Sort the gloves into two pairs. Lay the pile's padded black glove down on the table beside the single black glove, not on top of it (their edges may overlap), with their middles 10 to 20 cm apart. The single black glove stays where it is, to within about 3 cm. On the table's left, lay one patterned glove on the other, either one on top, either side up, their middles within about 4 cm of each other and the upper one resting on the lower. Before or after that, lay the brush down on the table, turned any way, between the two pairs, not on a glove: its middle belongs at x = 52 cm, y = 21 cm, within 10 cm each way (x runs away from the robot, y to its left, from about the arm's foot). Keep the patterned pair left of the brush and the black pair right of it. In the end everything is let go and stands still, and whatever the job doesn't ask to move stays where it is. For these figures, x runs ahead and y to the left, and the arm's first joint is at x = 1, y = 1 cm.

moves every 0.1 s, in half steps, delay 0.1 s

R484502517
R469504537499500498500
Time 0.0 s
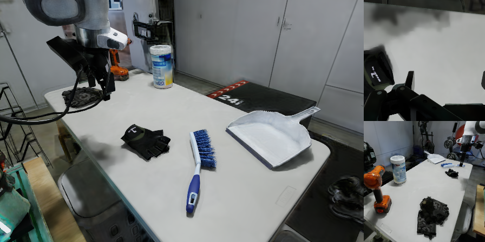C533 R430574402480597514430476567088e359471316

R435508576496498495500
R410512609495500491500
R388518634492500488500
R381520643492500486500
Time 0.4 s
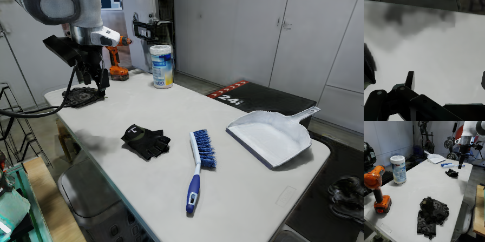C533 R422574412483598511428480566088e359471318

R380520647492500486500
R383516653492500486500
R387514656490500486500
R390516659490498486500
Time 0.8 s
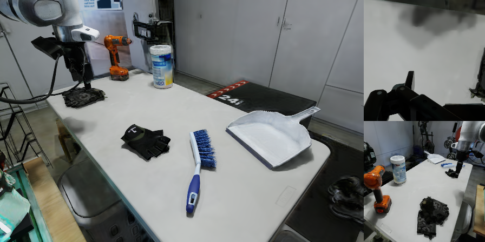C533 R402577432491599507425489565088e361470325

R396516659490498486500
R398518659490500488500
R418516636491502492500
R436514613494502495500
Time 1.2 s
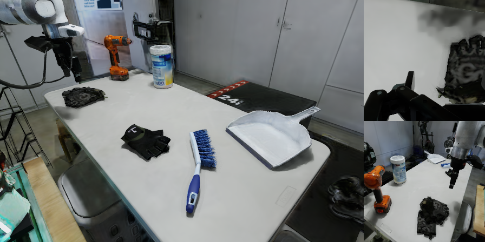C533 R384579452499600502423498564088e366469340

R466510575
R488504543
R501498523
R505494511
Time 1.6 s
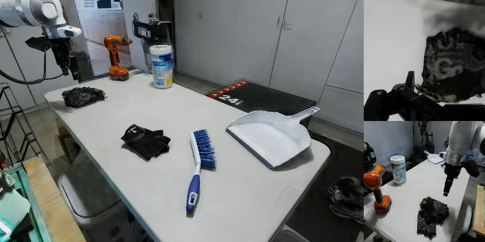C533 R377581463499600501423499563088e371471351

R506492505
R505492503
R504494501
hold
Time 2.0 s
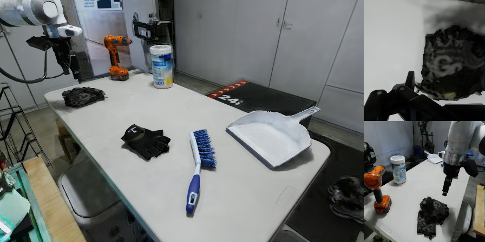C533 R378581464500600501423499564088e371471352

hold
hold
hold
hold
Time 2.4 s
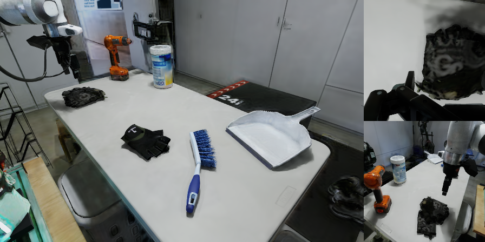C533 R378580464500600500424500564088e371471352

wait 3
R498520494500486500500
R498542492500472500500
R496582487500436500485
R497614482502406501485
R497634482502414501487
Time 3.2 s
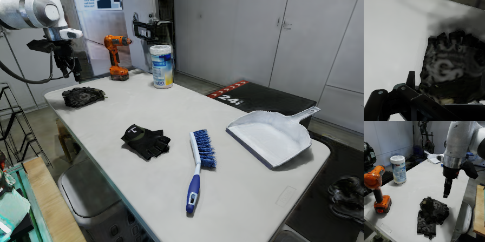C533 R377586463500600498414501551081e373472355

R497642482502434501500
R497616489504460501500
R496590495505476503500
R499564498507486502500
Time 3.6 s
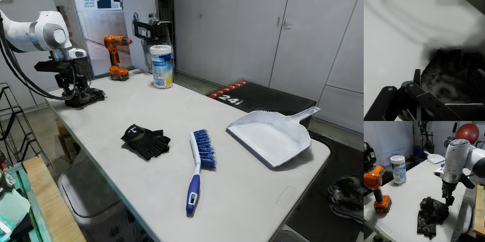C533 R377604461500600497403501523072e377474362

R502550499506490500500
R506532498506492500460
R506520498506494500460
R505510496506496500460
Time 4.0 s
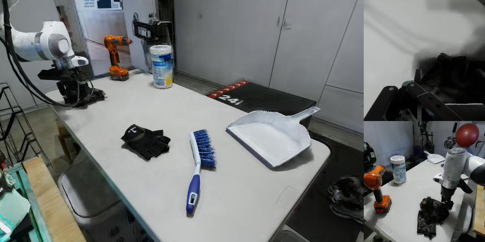C533 R376611461499600497402500520066e379476366

R505506496506496498460
R503506495504496499460
R503508495504496499460
R502508493504496499460
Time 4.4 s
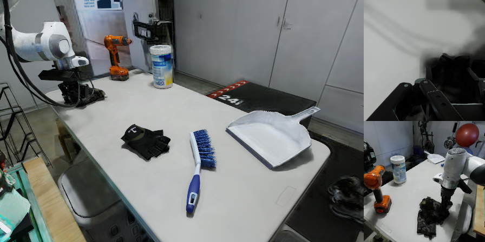C533 R376611461500600498402500520046e379476366

R502508493504496499460
R502508493
R502508493
R502508493
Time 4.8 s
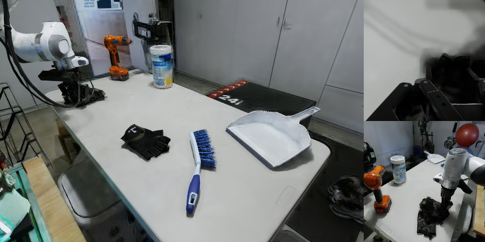C533 R376611461500600499402500520046e379476366

R502508493
R502490493
R502474493
R502440493
R502406493
R499396490
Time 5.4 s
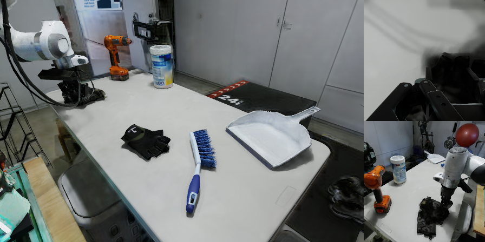C533 R377609462500600500402500519046e378476365

R499396490
R495424489
R492452488
R491474490
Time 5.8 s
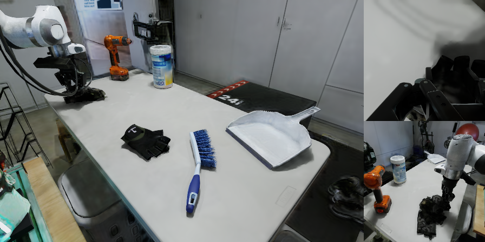C533 R378597462502600501402501519046e374473358

R489486491
R489488491497498505490
R489488491
R492488494
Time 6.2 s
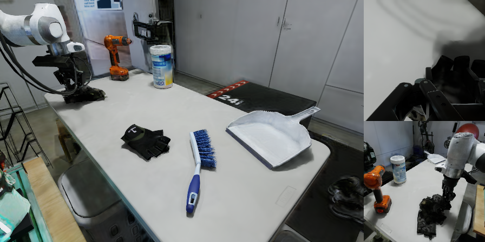C533 R377596461501600501402501518046e374472357

R494488495
R498492499
R500496500
hold
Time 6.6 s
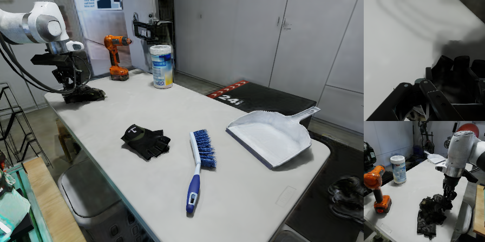C533 R377595460500600500402500518046e373472356

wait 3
R517502516
R535502531
R573502568
R607506597
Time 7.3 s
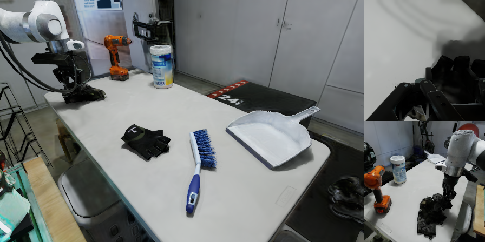C533 R378594462500600501402500518046e374472357

R634512624
R647518639
R649530647
R649538651
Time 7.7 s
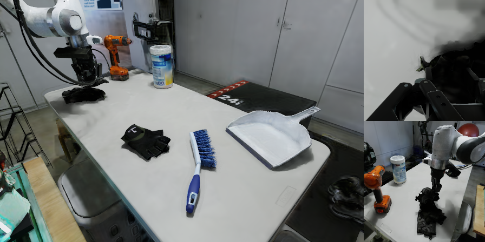C533 R395592476500600501402500518046e382477366

R629570634
R611598619
R574606584
R545600557
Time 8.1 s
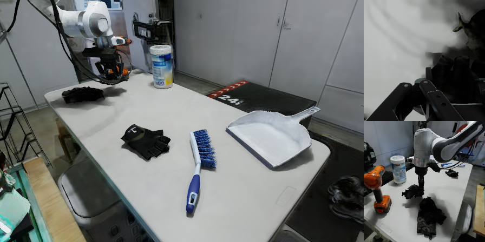C533 R413598492499600501402498518046e392488381

R524582537
R514564527
R513542521500500494518
R512528519502500493518
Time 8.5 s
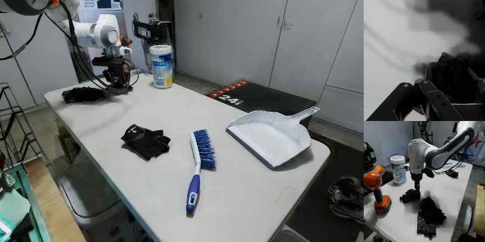C533 R416609495497600498402497518046e396496388

R513520517502500493518
R513518517504500493513
R513518515502500493500
R512520513502500493500
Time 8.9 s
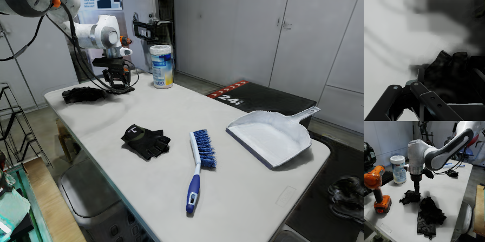C533 R416610496497600499402497518064e397497389

R510518512
R507514510
R504508507
R501502504
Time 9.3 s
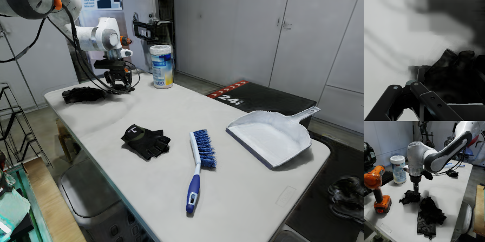C533 R417612497500600499401500517064e397498390

hold
hold
hold
hold
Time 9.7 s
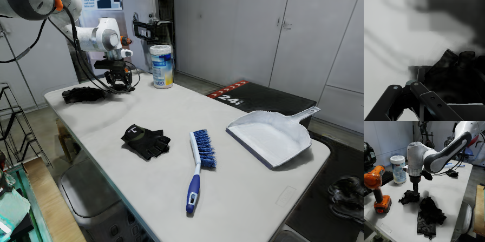C533 R417613498500600500402500518064e397498390

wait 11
R499478496
R499456496
R489414493500514500507
R479376486498526501507
R454372472499560502519
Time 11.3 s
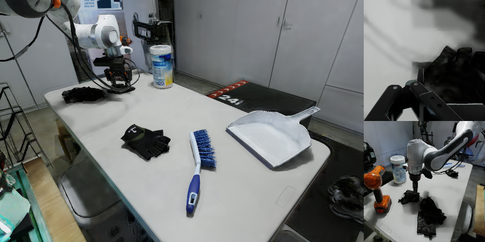C533 R418607498501600501402501521068e395496389

R435382464499586504513
R421418453497604505515
R415452442497612505505
R414480436497618505500
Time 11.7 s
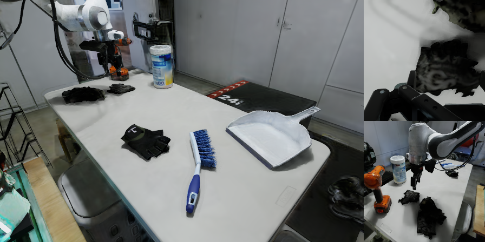C533 R410590497501600502419500558086e389488383

R413494434497620503500
R409500436497620503500
R405500437501620504500
R414500443503600503500
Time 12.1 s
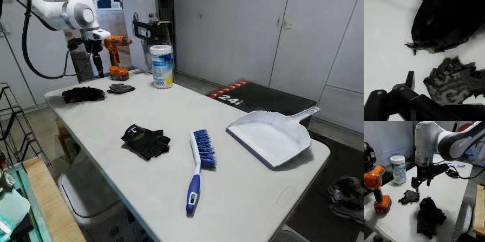C533 R397589490501600499466501594088e383483378

R423500446503580503500
R450498459501550504500
R473498473501528504500
R491498484501514504500
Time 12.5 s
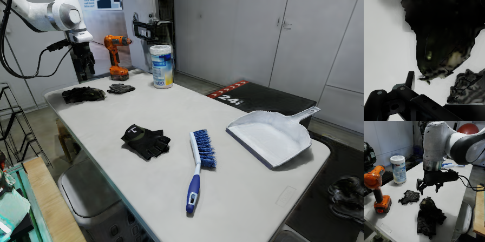C533 R386589484502600499503501600088e378480373

R497500490503508503500
R496502493504504505500
R492502494
R492500494
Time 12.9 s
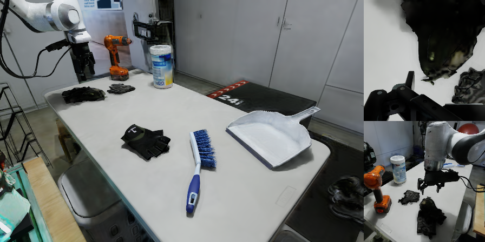C533 R386589483501600500508500600088e378479372

R494498495
R497496497
hold
hold
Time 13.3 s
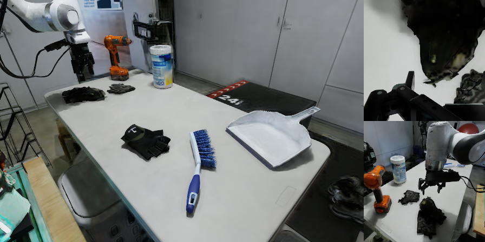C533 R386589482500600500509500600088e377478371

hold
hold
hold
hold
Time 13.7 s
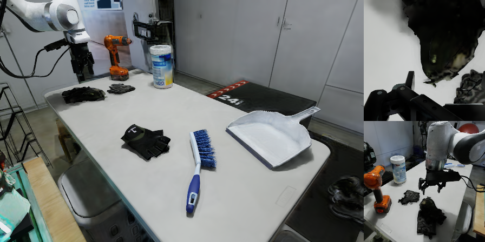C533 R385589482500600500508500600088e377478371

hold
hold
hold
R501526504
R501550504
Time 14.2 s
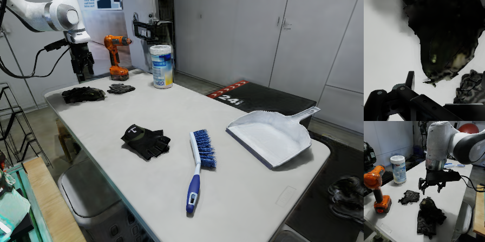C533 R386589482500600500508500600088e377478371

R501592504
R500624506
R502620506
R502602508
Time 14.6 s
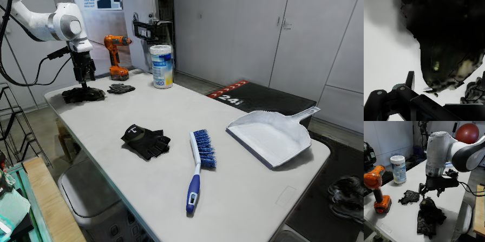C533 R385600481499600501508499600088e378480374

R504574507
R505554509
R504532507499498496460
R504520507498498494460
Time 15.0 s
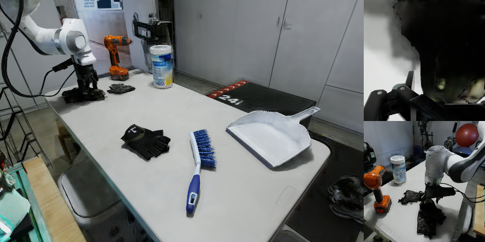C533 R385611482498600500508500600087e379484380

R504510507498498494460
R506508506499498496460
R506508505499500496460
R506508505499500496460
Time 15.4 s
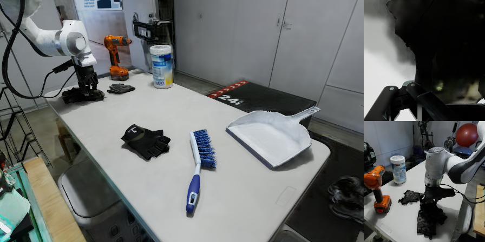C533 R385612482498600500507500600070e379485380

R506508505499500496460
R504508505
R502508506
R502506506
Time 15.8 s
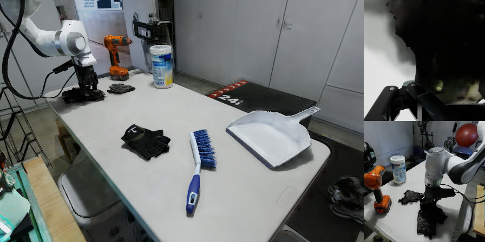C533 R385612482500600500506500600070e379485380

R501506504
R499486504
R499464502
R500418500
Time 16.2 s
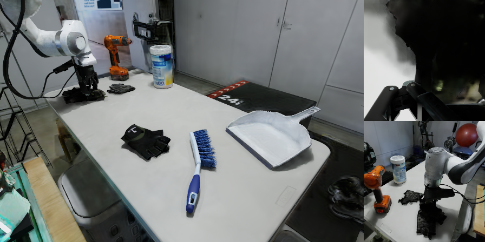C533 R386612483500600501507499600070e379485381

R499372496
R498356492
R493356485
R488396481
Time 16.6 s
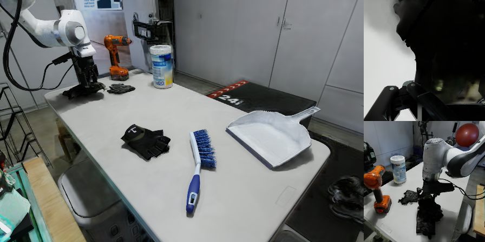C533 R387601485502600500508499600070e379483378

R485434477
R483464478497498505490
R482476481498498507490
R482478481498498507490
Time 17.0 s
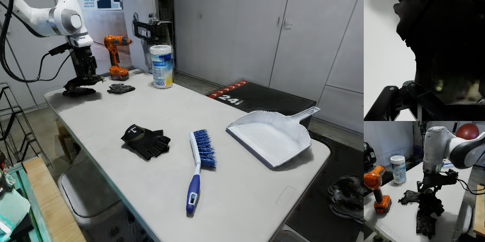C533 R388593485503600501508499600070e378480374

R482478482498498507490
R487478483
R492480486
R497486489
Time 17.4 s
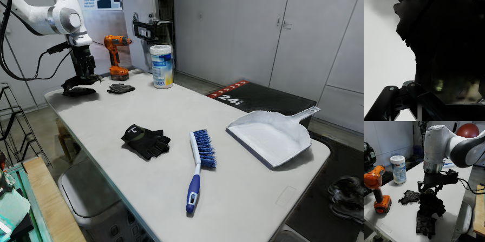C533 R386591484500600500508500600070e378480373

R501494491
R502502493
R503506495
R504506499
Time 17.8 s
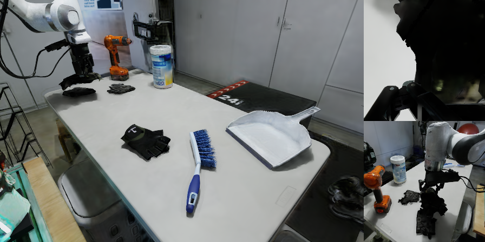C533 R385590482500600500507500600070e377479372

R502504501
R501502504
R500500506
R500500506
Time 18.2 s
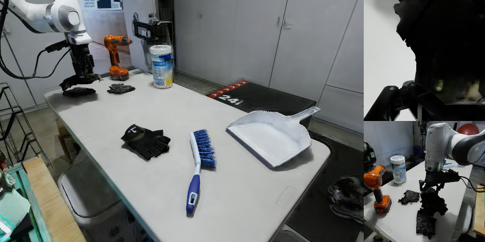C533 R386590482499600499507501600070e377479372

R500500506
R500500506
R502500506
R501500504
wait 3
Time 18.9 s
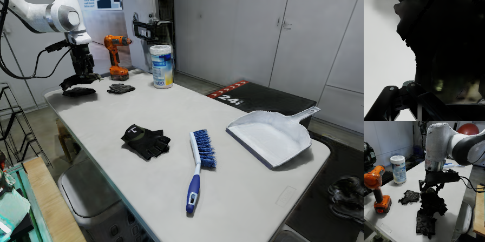C533 R386590482499600500507500600070e378479371

hold
R518498490
R535494479
R575484452
R608474428
R633468407
R644466396
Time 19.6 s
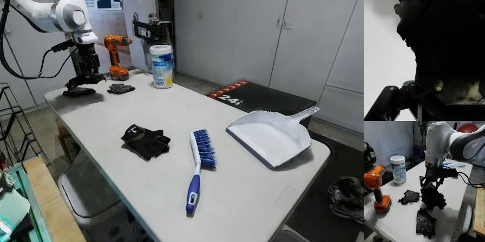C533 R397589478500600500507500600070e379477368

R646470389
R641476388
R638484389
R636490392
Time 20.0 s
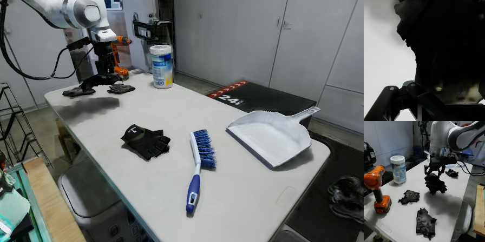C533 R421585463500600500508500600070e382474359

R637496393
R638498397
R639498399
R640498403
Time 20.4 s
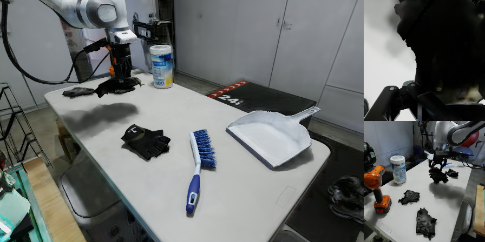C533 R443584447500600499508501600070e384473354

R640504405
R641510407
R629548421
R616588435
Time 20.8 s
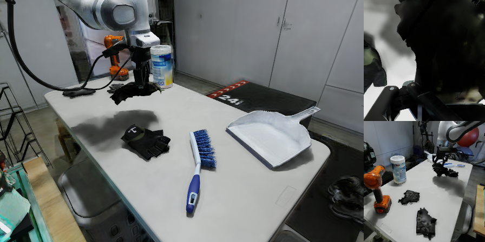C533 R465584431500600500508500600070e388473352

R581624465
R550646485
R525628501
R511600507
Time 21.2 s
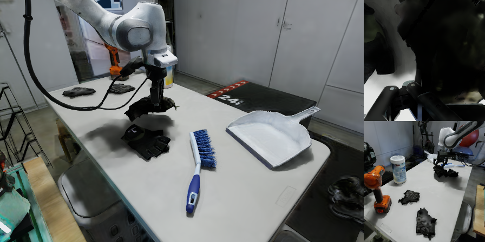C533 R477600423500600501508499600070e395476357

R507568508
R504548507
R504528507500498500518
R502516508500498500518
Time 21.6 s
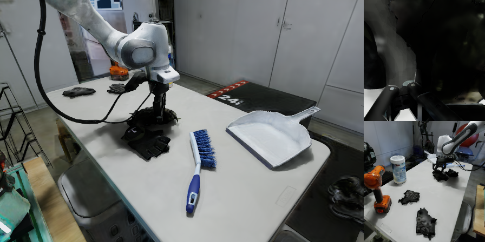C533 R477611423499600500508500600070e400480362

R502510506500498500518
R502506506500498500513
R502506506
R502506506
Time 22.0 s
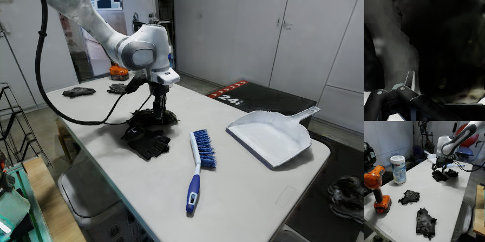C533 R477612424499600500508500600087e400480363

R502506506
R502504506
R502504506
R502502506
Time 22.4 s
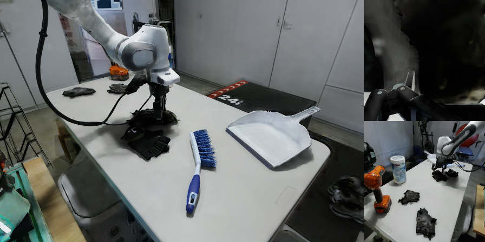C533 R477613424499600500507500600087e400481363

R504500505
R503498503
R504498501
hold
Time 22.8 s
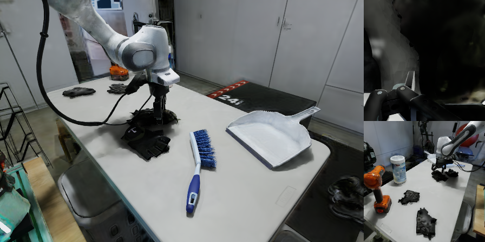C533 R477613424499600500507500600087e401481364

hold
hold
hold
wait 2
R499476498
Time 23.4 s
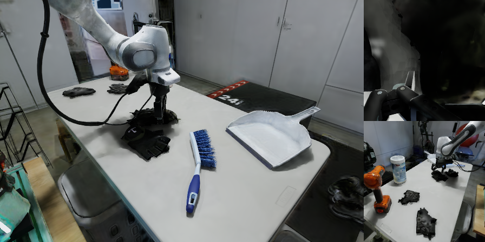C533 R478613424500600500507500600087e401481364

R498452499
R504402484500492500500
R505356467500484500500
R521350418498458501500
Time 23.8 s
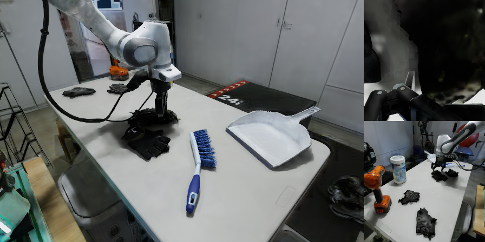C533 R479607425500600501506499600087e399480362

R536362372498436499500
R549412332498414499500
R557456309498400499500
R552488308496394499500
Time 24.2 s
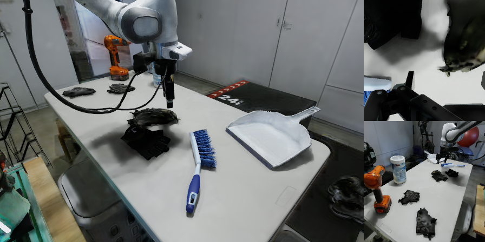C533 R488589410500600502474498597087e395475352

R530502357496418499500
R526502367496416499500
R509498414498438499500
R523496391498426499500
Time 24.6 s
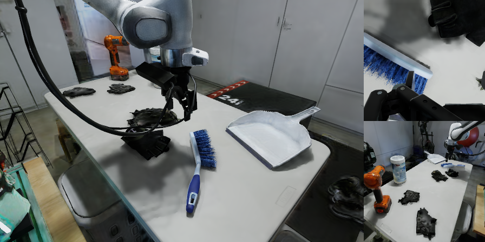C533 R496589388499600501436499576087e395474346

R533496369499416498500
R526496386499432498500
R534498371500434500500
R539498367500432500500
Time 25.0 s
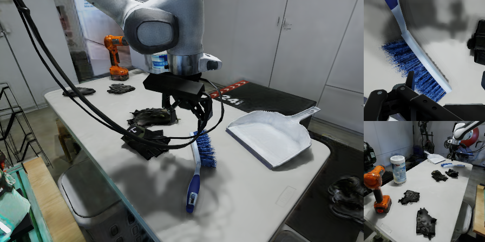C533 R502589371500600500412500548087e397474343

R537500382500440500500
R537500397500454500500
R525500438500472500500
R515500473500484500500
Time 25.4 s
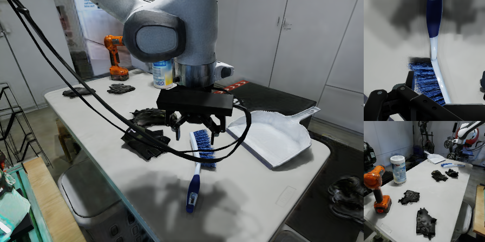C533 R508589352500600500402500521087e399474341

R507500496501492502500
hold
hold
hold
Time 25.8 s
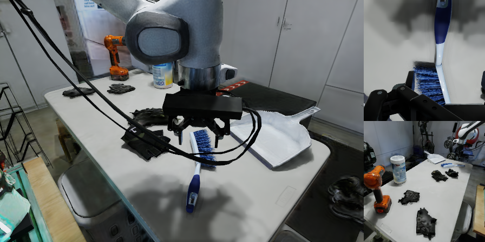C533 R509589351500600500402500518087e400474341

hold
hold
hold
hold
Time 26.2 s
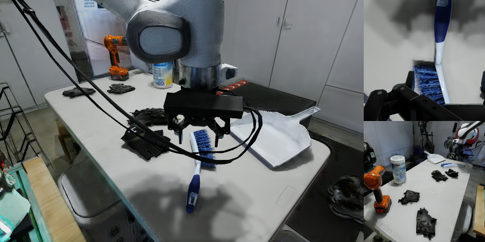C533 R509589352500600500401500517087e400474341

hold
hold
hold
hold
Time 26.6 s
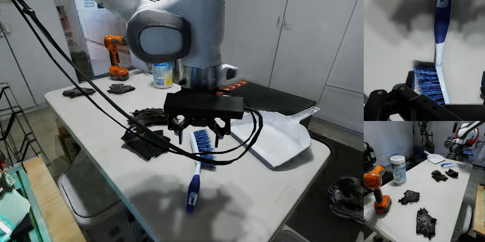C533 R509589351499600500401499517087e400474341

hold
R498524501500500500478
R498548501500500500478
R501586502499500498460
R502618501499500496469
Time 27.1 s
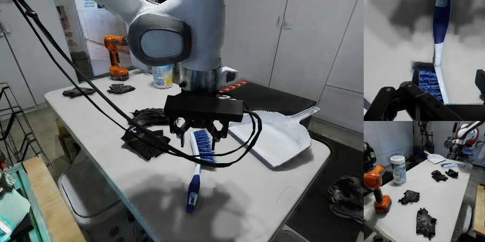C533 R509591352498600500401498517070e402475342

R502614499499500496478
R499598498499500496488
R501570496
R503552497
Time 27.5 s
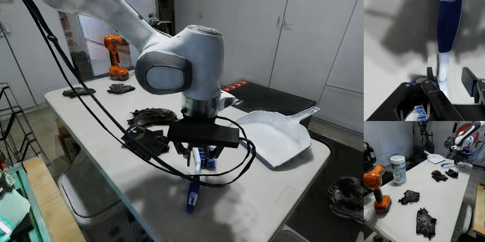C533 R509607352497600500402497517043e408479346

R501530498500500494460
R499514498500500494460
R499504498500500494460
R499500498500500494469
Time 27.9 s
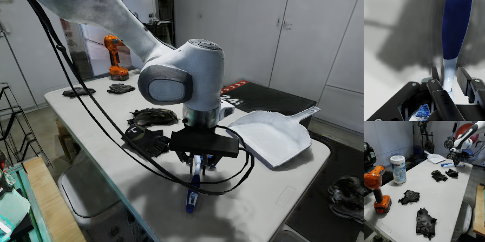C533 R509612352497600499402497517027e412481347

R499500498500500494479
R499500498500500494486
R498500499501500496486
R494498500501500498486
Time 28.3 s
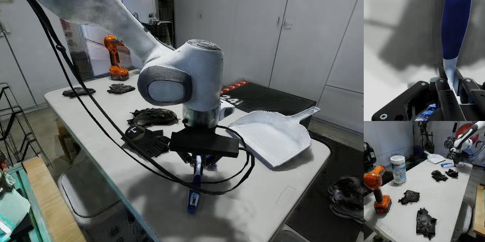C533 R510612352499600499402499517014e411481347

R491498499
R491498499
R492498500
R494498500
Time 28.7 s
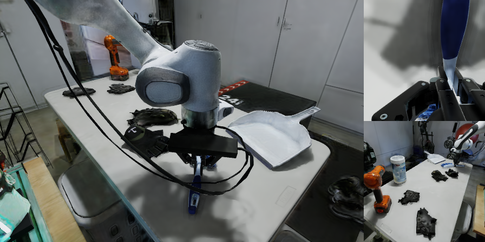C533 R509612352500600500402500517014e411481347

R496480501
R498462501
R501422502
R500388500
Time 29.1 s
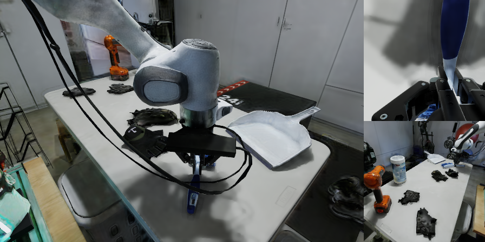C533 R509611352500600500402500517014e409480346

R499380496
R500386494
R502422493494504502490
R504456493494506502490
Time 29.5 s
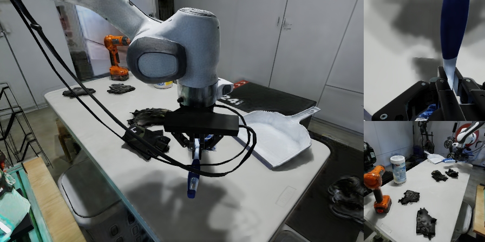C533 R508597353501600503401501515014e403476342

R506480492493506504490
R506492492493506504490
R506494492493504504490
R506494492493504504490
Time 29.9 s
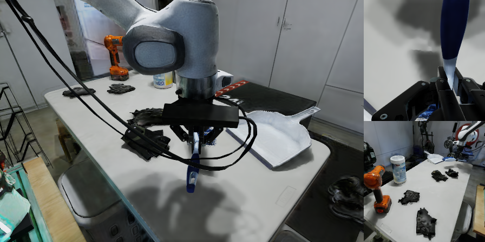C533 R508593352501600503401501515014e400475341

R508494493493504504490
R510494497494504502490
R511498501
R509502501
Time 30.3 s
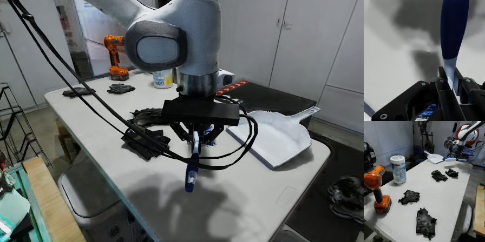C533 R508592351500600500402500517014e400475341

R504506501
R502506499
hold
hold
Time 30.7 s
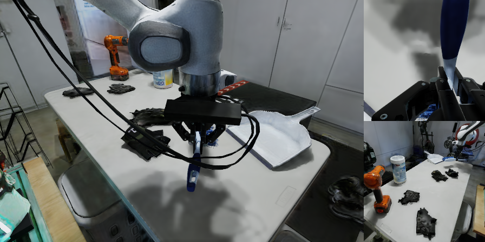C533 R509593352499600499402500518014e401475342

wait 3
R484494517
R469490537502504499490
R433482575502510499490
R399474608502516499490
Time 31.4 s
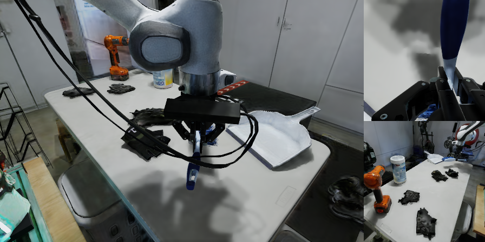C533 R508593354500600499402500519014e400475342

R369472632502522499490
R351470644504526499490
R344474641504530499490
R343478636504534499490
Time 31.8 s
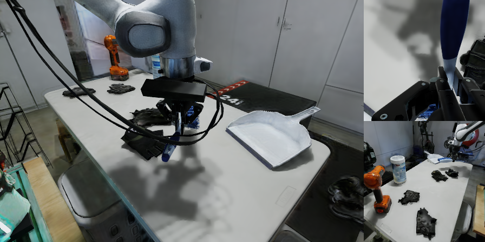C533 R495590374499600498405500530014e393472341

R347486630502536499490
R351492627502538499490
R352496626502540499490
R357498627501540498490
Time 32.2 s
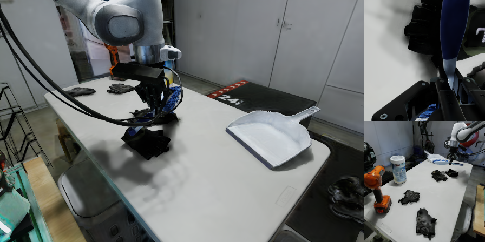C533 R474588397499600499411499547014e384470340

R359498627501540498490
R363498627501540498490
R366500629501540498490
R368500630502538499490
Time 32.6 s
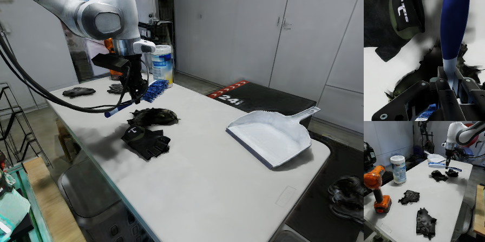C533 R454587418499600499422500563014e379470341

R371500633502536499490
R376502640502534501490
R382522642502528501490
R384544642501524504490
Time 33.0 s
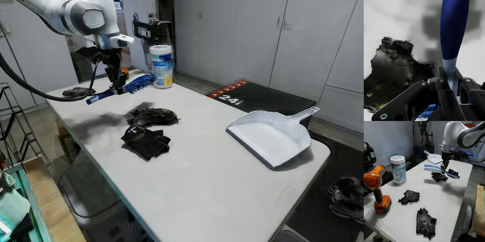C533 R434586438501600499434501575014e378470346

R412590617501516504490
R438626592501510502490
R471628557
R492616534
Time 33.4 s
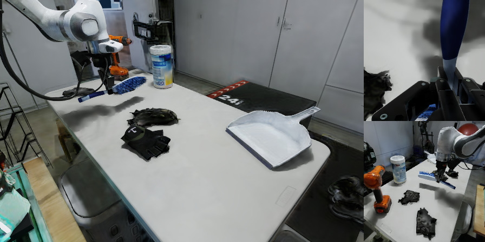C533 R419597453500600499440501580014e381473356

R502584520
R505560515
R503534511504500499530
R505516509504500499530
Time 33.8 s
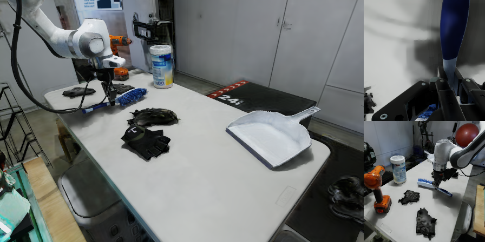C533 R418610456499600498441501581014e386477365

R504506507504500499530
R504504505504500499521
R503506503502500499512
R502506499
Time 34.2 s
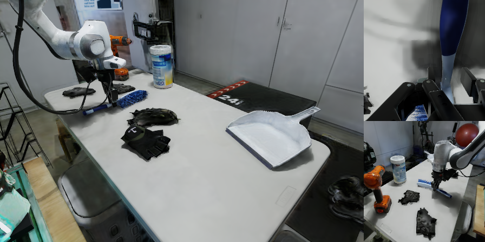C533 R418611457499600499441500581042e387477366

R502508499
R502508499
R501506498
R499504496
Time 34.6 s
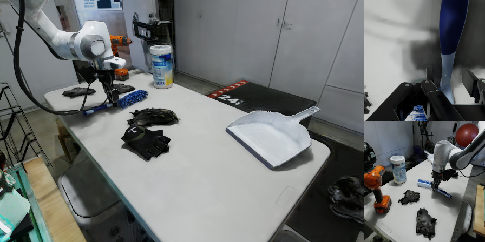C533 R419611457500600500441500581044e387477366

hold
hold
R497498497
R497498497
R497498497
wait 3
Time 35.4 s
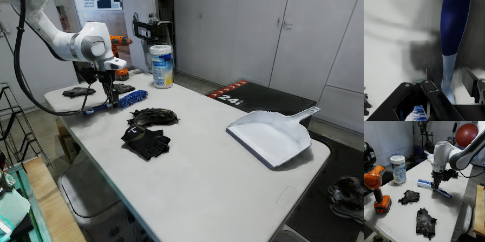C533 R419612457500600499441500581044e387478366

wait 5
R500476500
R500456500
R489414505500498500505
R478376509498494501505
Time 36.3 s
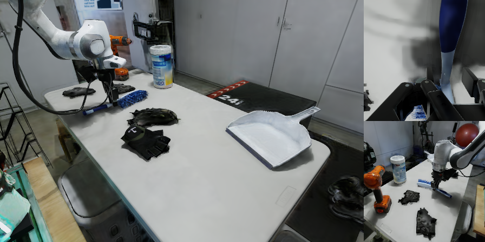C533 R419609457500600501441500581044e386477364

R440368535497480503529
R408374562497468503525
R374416588497454505537
R358458604496444507527
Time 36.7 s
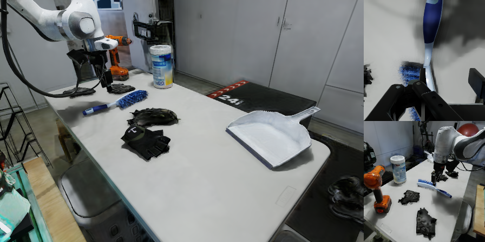C533 R412591462503600502434501575064e380473359

R352490612494438508518
R358508617492434507509
R364518623491432505500
R366520629491432505500
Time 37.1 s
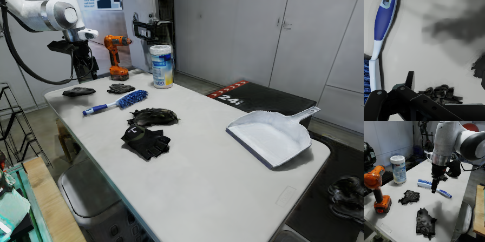C533 R389586476502600503416500554088e378475363

R370520628491438505500
R371518627491444505500
R397518607493458504500
R419518590493470504500
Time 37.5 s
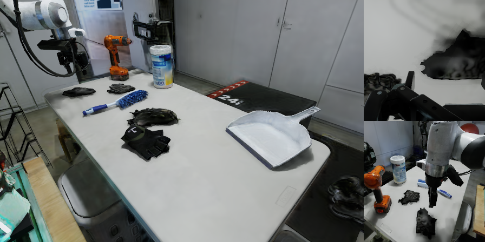C533 R369587491502600503404501528088e378481375

R456518561493480504500
R481514539492486502500
R495512525492490502500
R498510515492492502500
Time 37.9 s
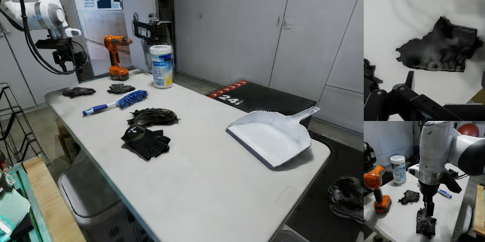C533 R361588499501600503402500520088e377486383

R497510511492494502500
R497512509492494502500
R495510510494494502500
R495508510
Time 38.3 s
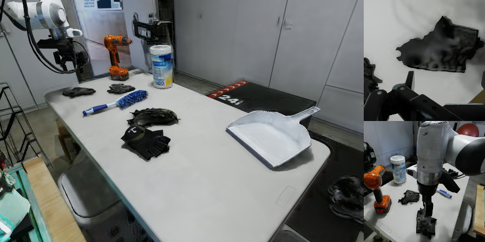C533 R362588499500600501402500518088e378488384

R496502507
R499498504
R502496501
R501496498
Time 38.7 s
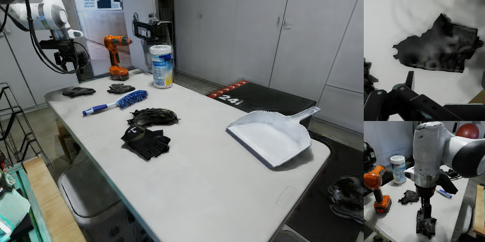C533 R361589501500600499401500517088e378489387

R501498496
R500498494
R498498494
R498498494
R498498494
R501498496
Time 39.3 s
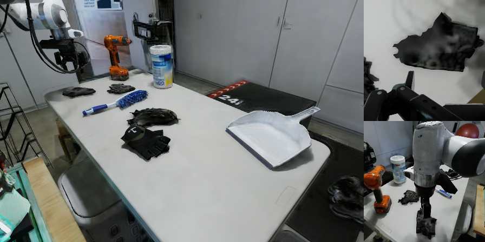C533 R361589501500600499401500517088e378489387

R501498496
R501498496
R497522497500500500495
R494546500500500500495
R490586501500500500491
R486620510502500499495
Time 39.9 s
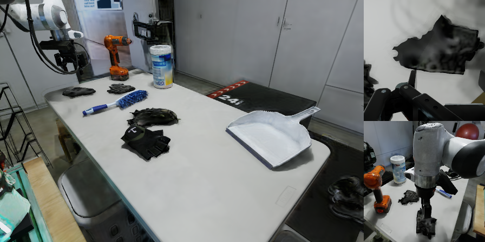C533 R361591500500600498401500517082e377490387

R488620514
R493606517
R497580518
R499560517506502498500
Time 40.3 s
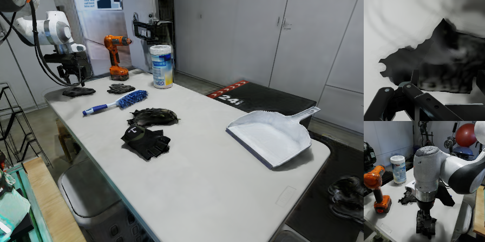C533 R359606499499600497401499516077e378494391

R501538516508502498460
R500526515507502496460
R500516515505502496460
R500512513505502496460
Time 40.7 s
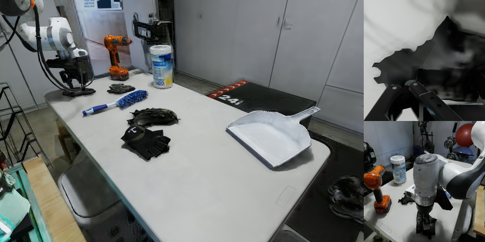C533 R359611500498600497401499515061e378496393

R498512513505502496460
R500512513505504496460
R497512511506504498460
R498512507504502499460
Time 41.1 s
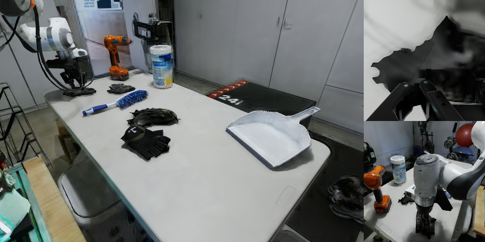C533 R359611501500600499401500516046e378496394

R499508504
R499506502
R498506501
R498506501
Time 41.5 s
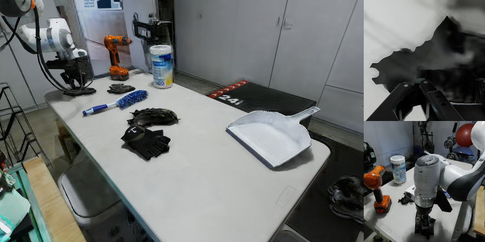C533 R359612501500600500401500516046e378496394

R498490501
R498474499
R498442499
R498410499
R499396498
R502392493
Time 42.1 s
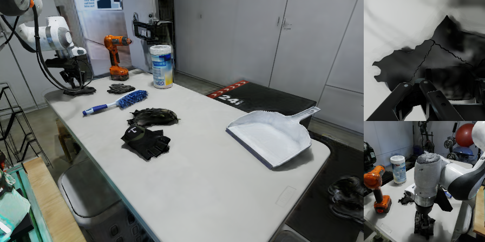C533 R359607503501600502401500516046e377495392

R502416487494502502490
R500442485493502504490
R499464484493500504490
R497474484493500504490
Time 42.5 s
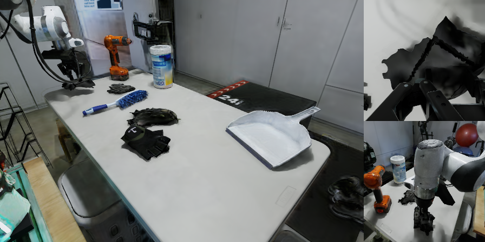C533 R359600503502600503401501516046e377493390

R498474486493500504490
R498474486493500504490
R498474488495500504490
R500478492
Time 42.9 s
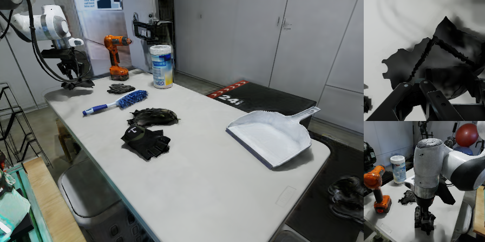C533 R359599502501600501402501518046e377492390

R501486496
R501496498
hold
R500506500
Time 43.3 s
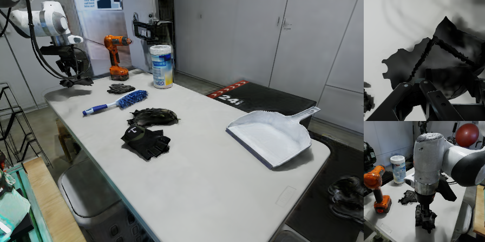C533 R359596501500600500401500517046e377491389

R500506500
R500506500
R500506500
R500506500
R500506500
R500504500
hold
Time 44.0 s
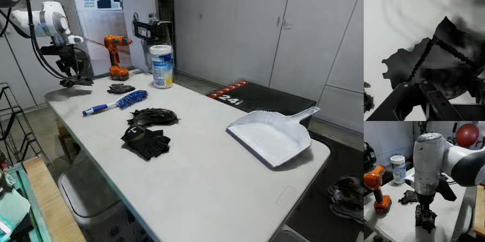C533 R359596501500600500401500517046e377491389

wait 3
R523498506500514500490
R547496509500526500490
R586492516500562500490
R613486522500592500490
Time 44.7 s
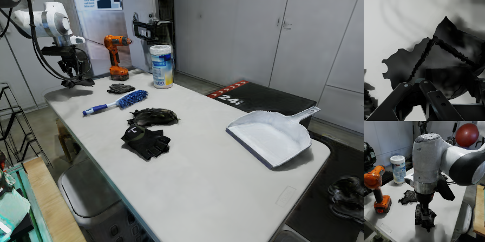C533 R362597501500600499403500523046e378492389

R623482525502614499490
R619480526500624500490
R610484525499628498490
R604488525498630499490
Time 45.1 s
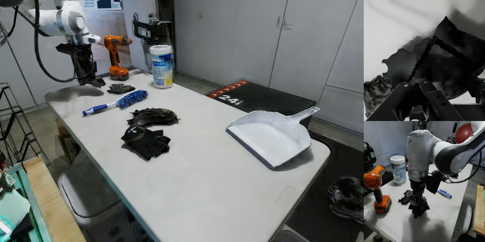C533 R382595503499600500428499569046e381492389

R609494529498632499490
R614500532498632499490
R619522535498610499490
R620544537498590499490
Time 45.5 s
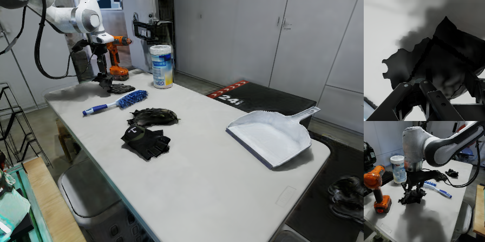C533 R400594505499600501484499599046e384495391

R583558531498558499490
R550564527498534499490
R518558524498518499490
R501548525499512498490
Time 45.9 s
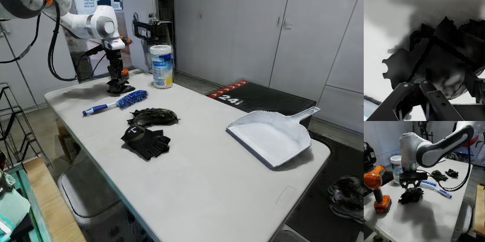C533 R414603506499600499512501599046e387501395

R497528526502508499518
R497512524504506499518
R498502521504506499518
R498496520503506497513
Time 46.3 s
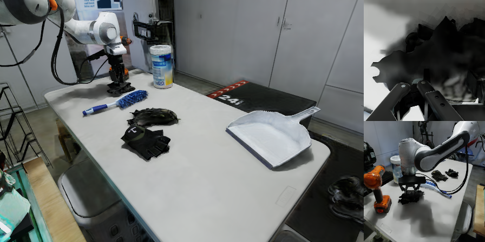C533 R414608507499600499514502599060e388504397

R498496520503506497500
R497498518503506497500
R498500515
R499502511
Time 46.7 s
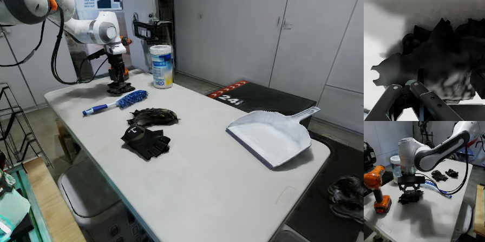C533 R414607508499600500515500599064e388504398

R502504506
R503504503
hold
hold
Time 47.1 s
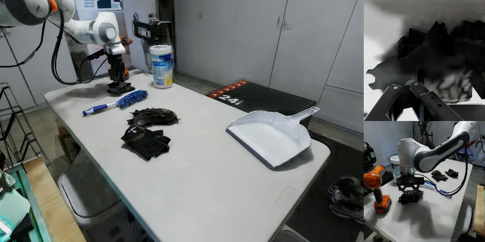C533 R413607510500600500517500599064e387505398

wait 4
R499480498
R499462498
R499420496498498501514
R500384492498498501514
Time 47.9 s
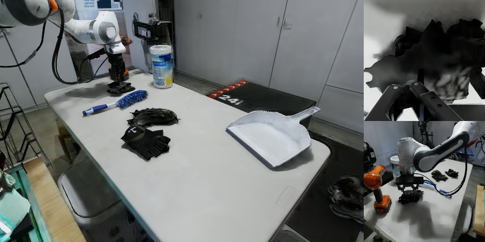C533 R414606511500600501517499599065e387504398

R498354486496498501522
R497340482496498501513
R496364478494498502510
R494394479
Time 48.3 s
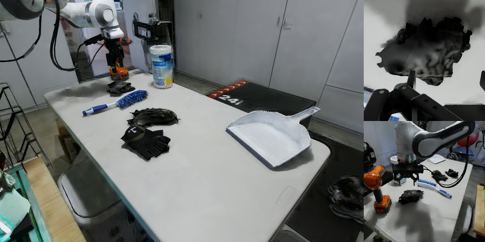C533 R414587512501600502517498599086e386501396

R494440481494498502500
R495474485
R497494484
R497498484
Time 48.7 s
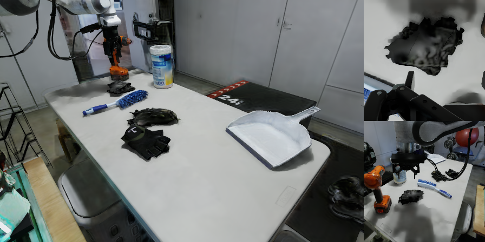C533 R414577512501600502517498599088e386498394

R497498484
R497498484
R497498489
R498496492
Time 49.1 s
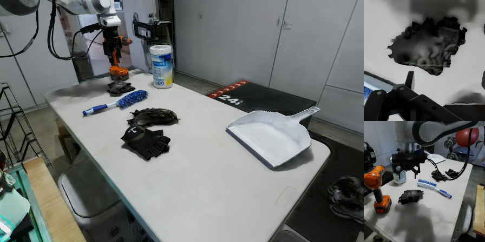C533 R414577510500600500517499599088e386498394

R498494494
R499494498
R499496498
R499496498
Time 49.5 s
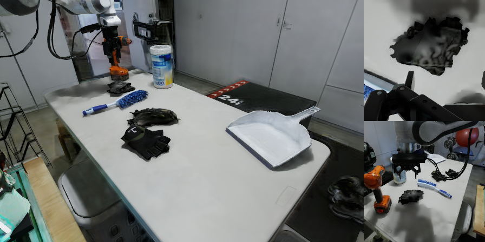C533 R414577510500600500516500599088e386498394

hold
hold
hold
hold
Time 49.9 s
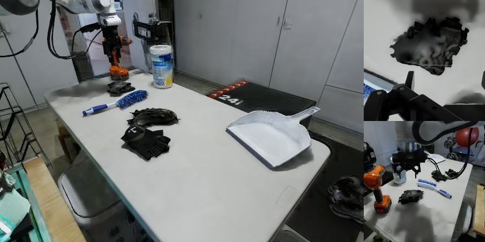C533 R414576510500600500516500599088e386498394

hold
hold
hold
hold
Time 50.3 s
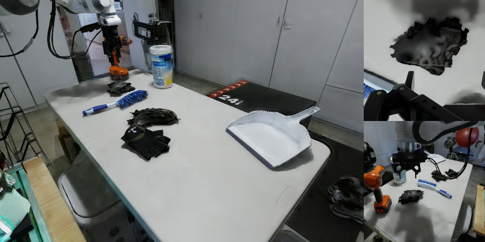C533 R414576510500600500516500599088e386498394

hold
hold
hold
hold
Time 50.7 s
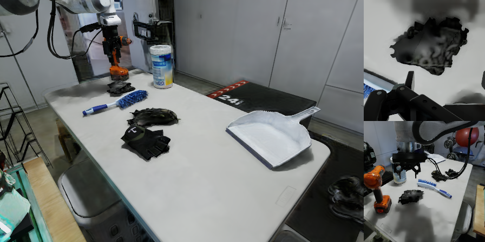C533 R414576510500600500516500599088e386498394

hold
hold
hold
hold
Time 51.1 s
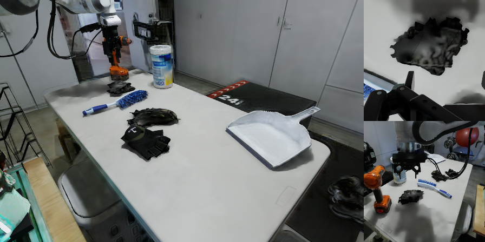C533 R414577510500600500516500599088e386498394

done
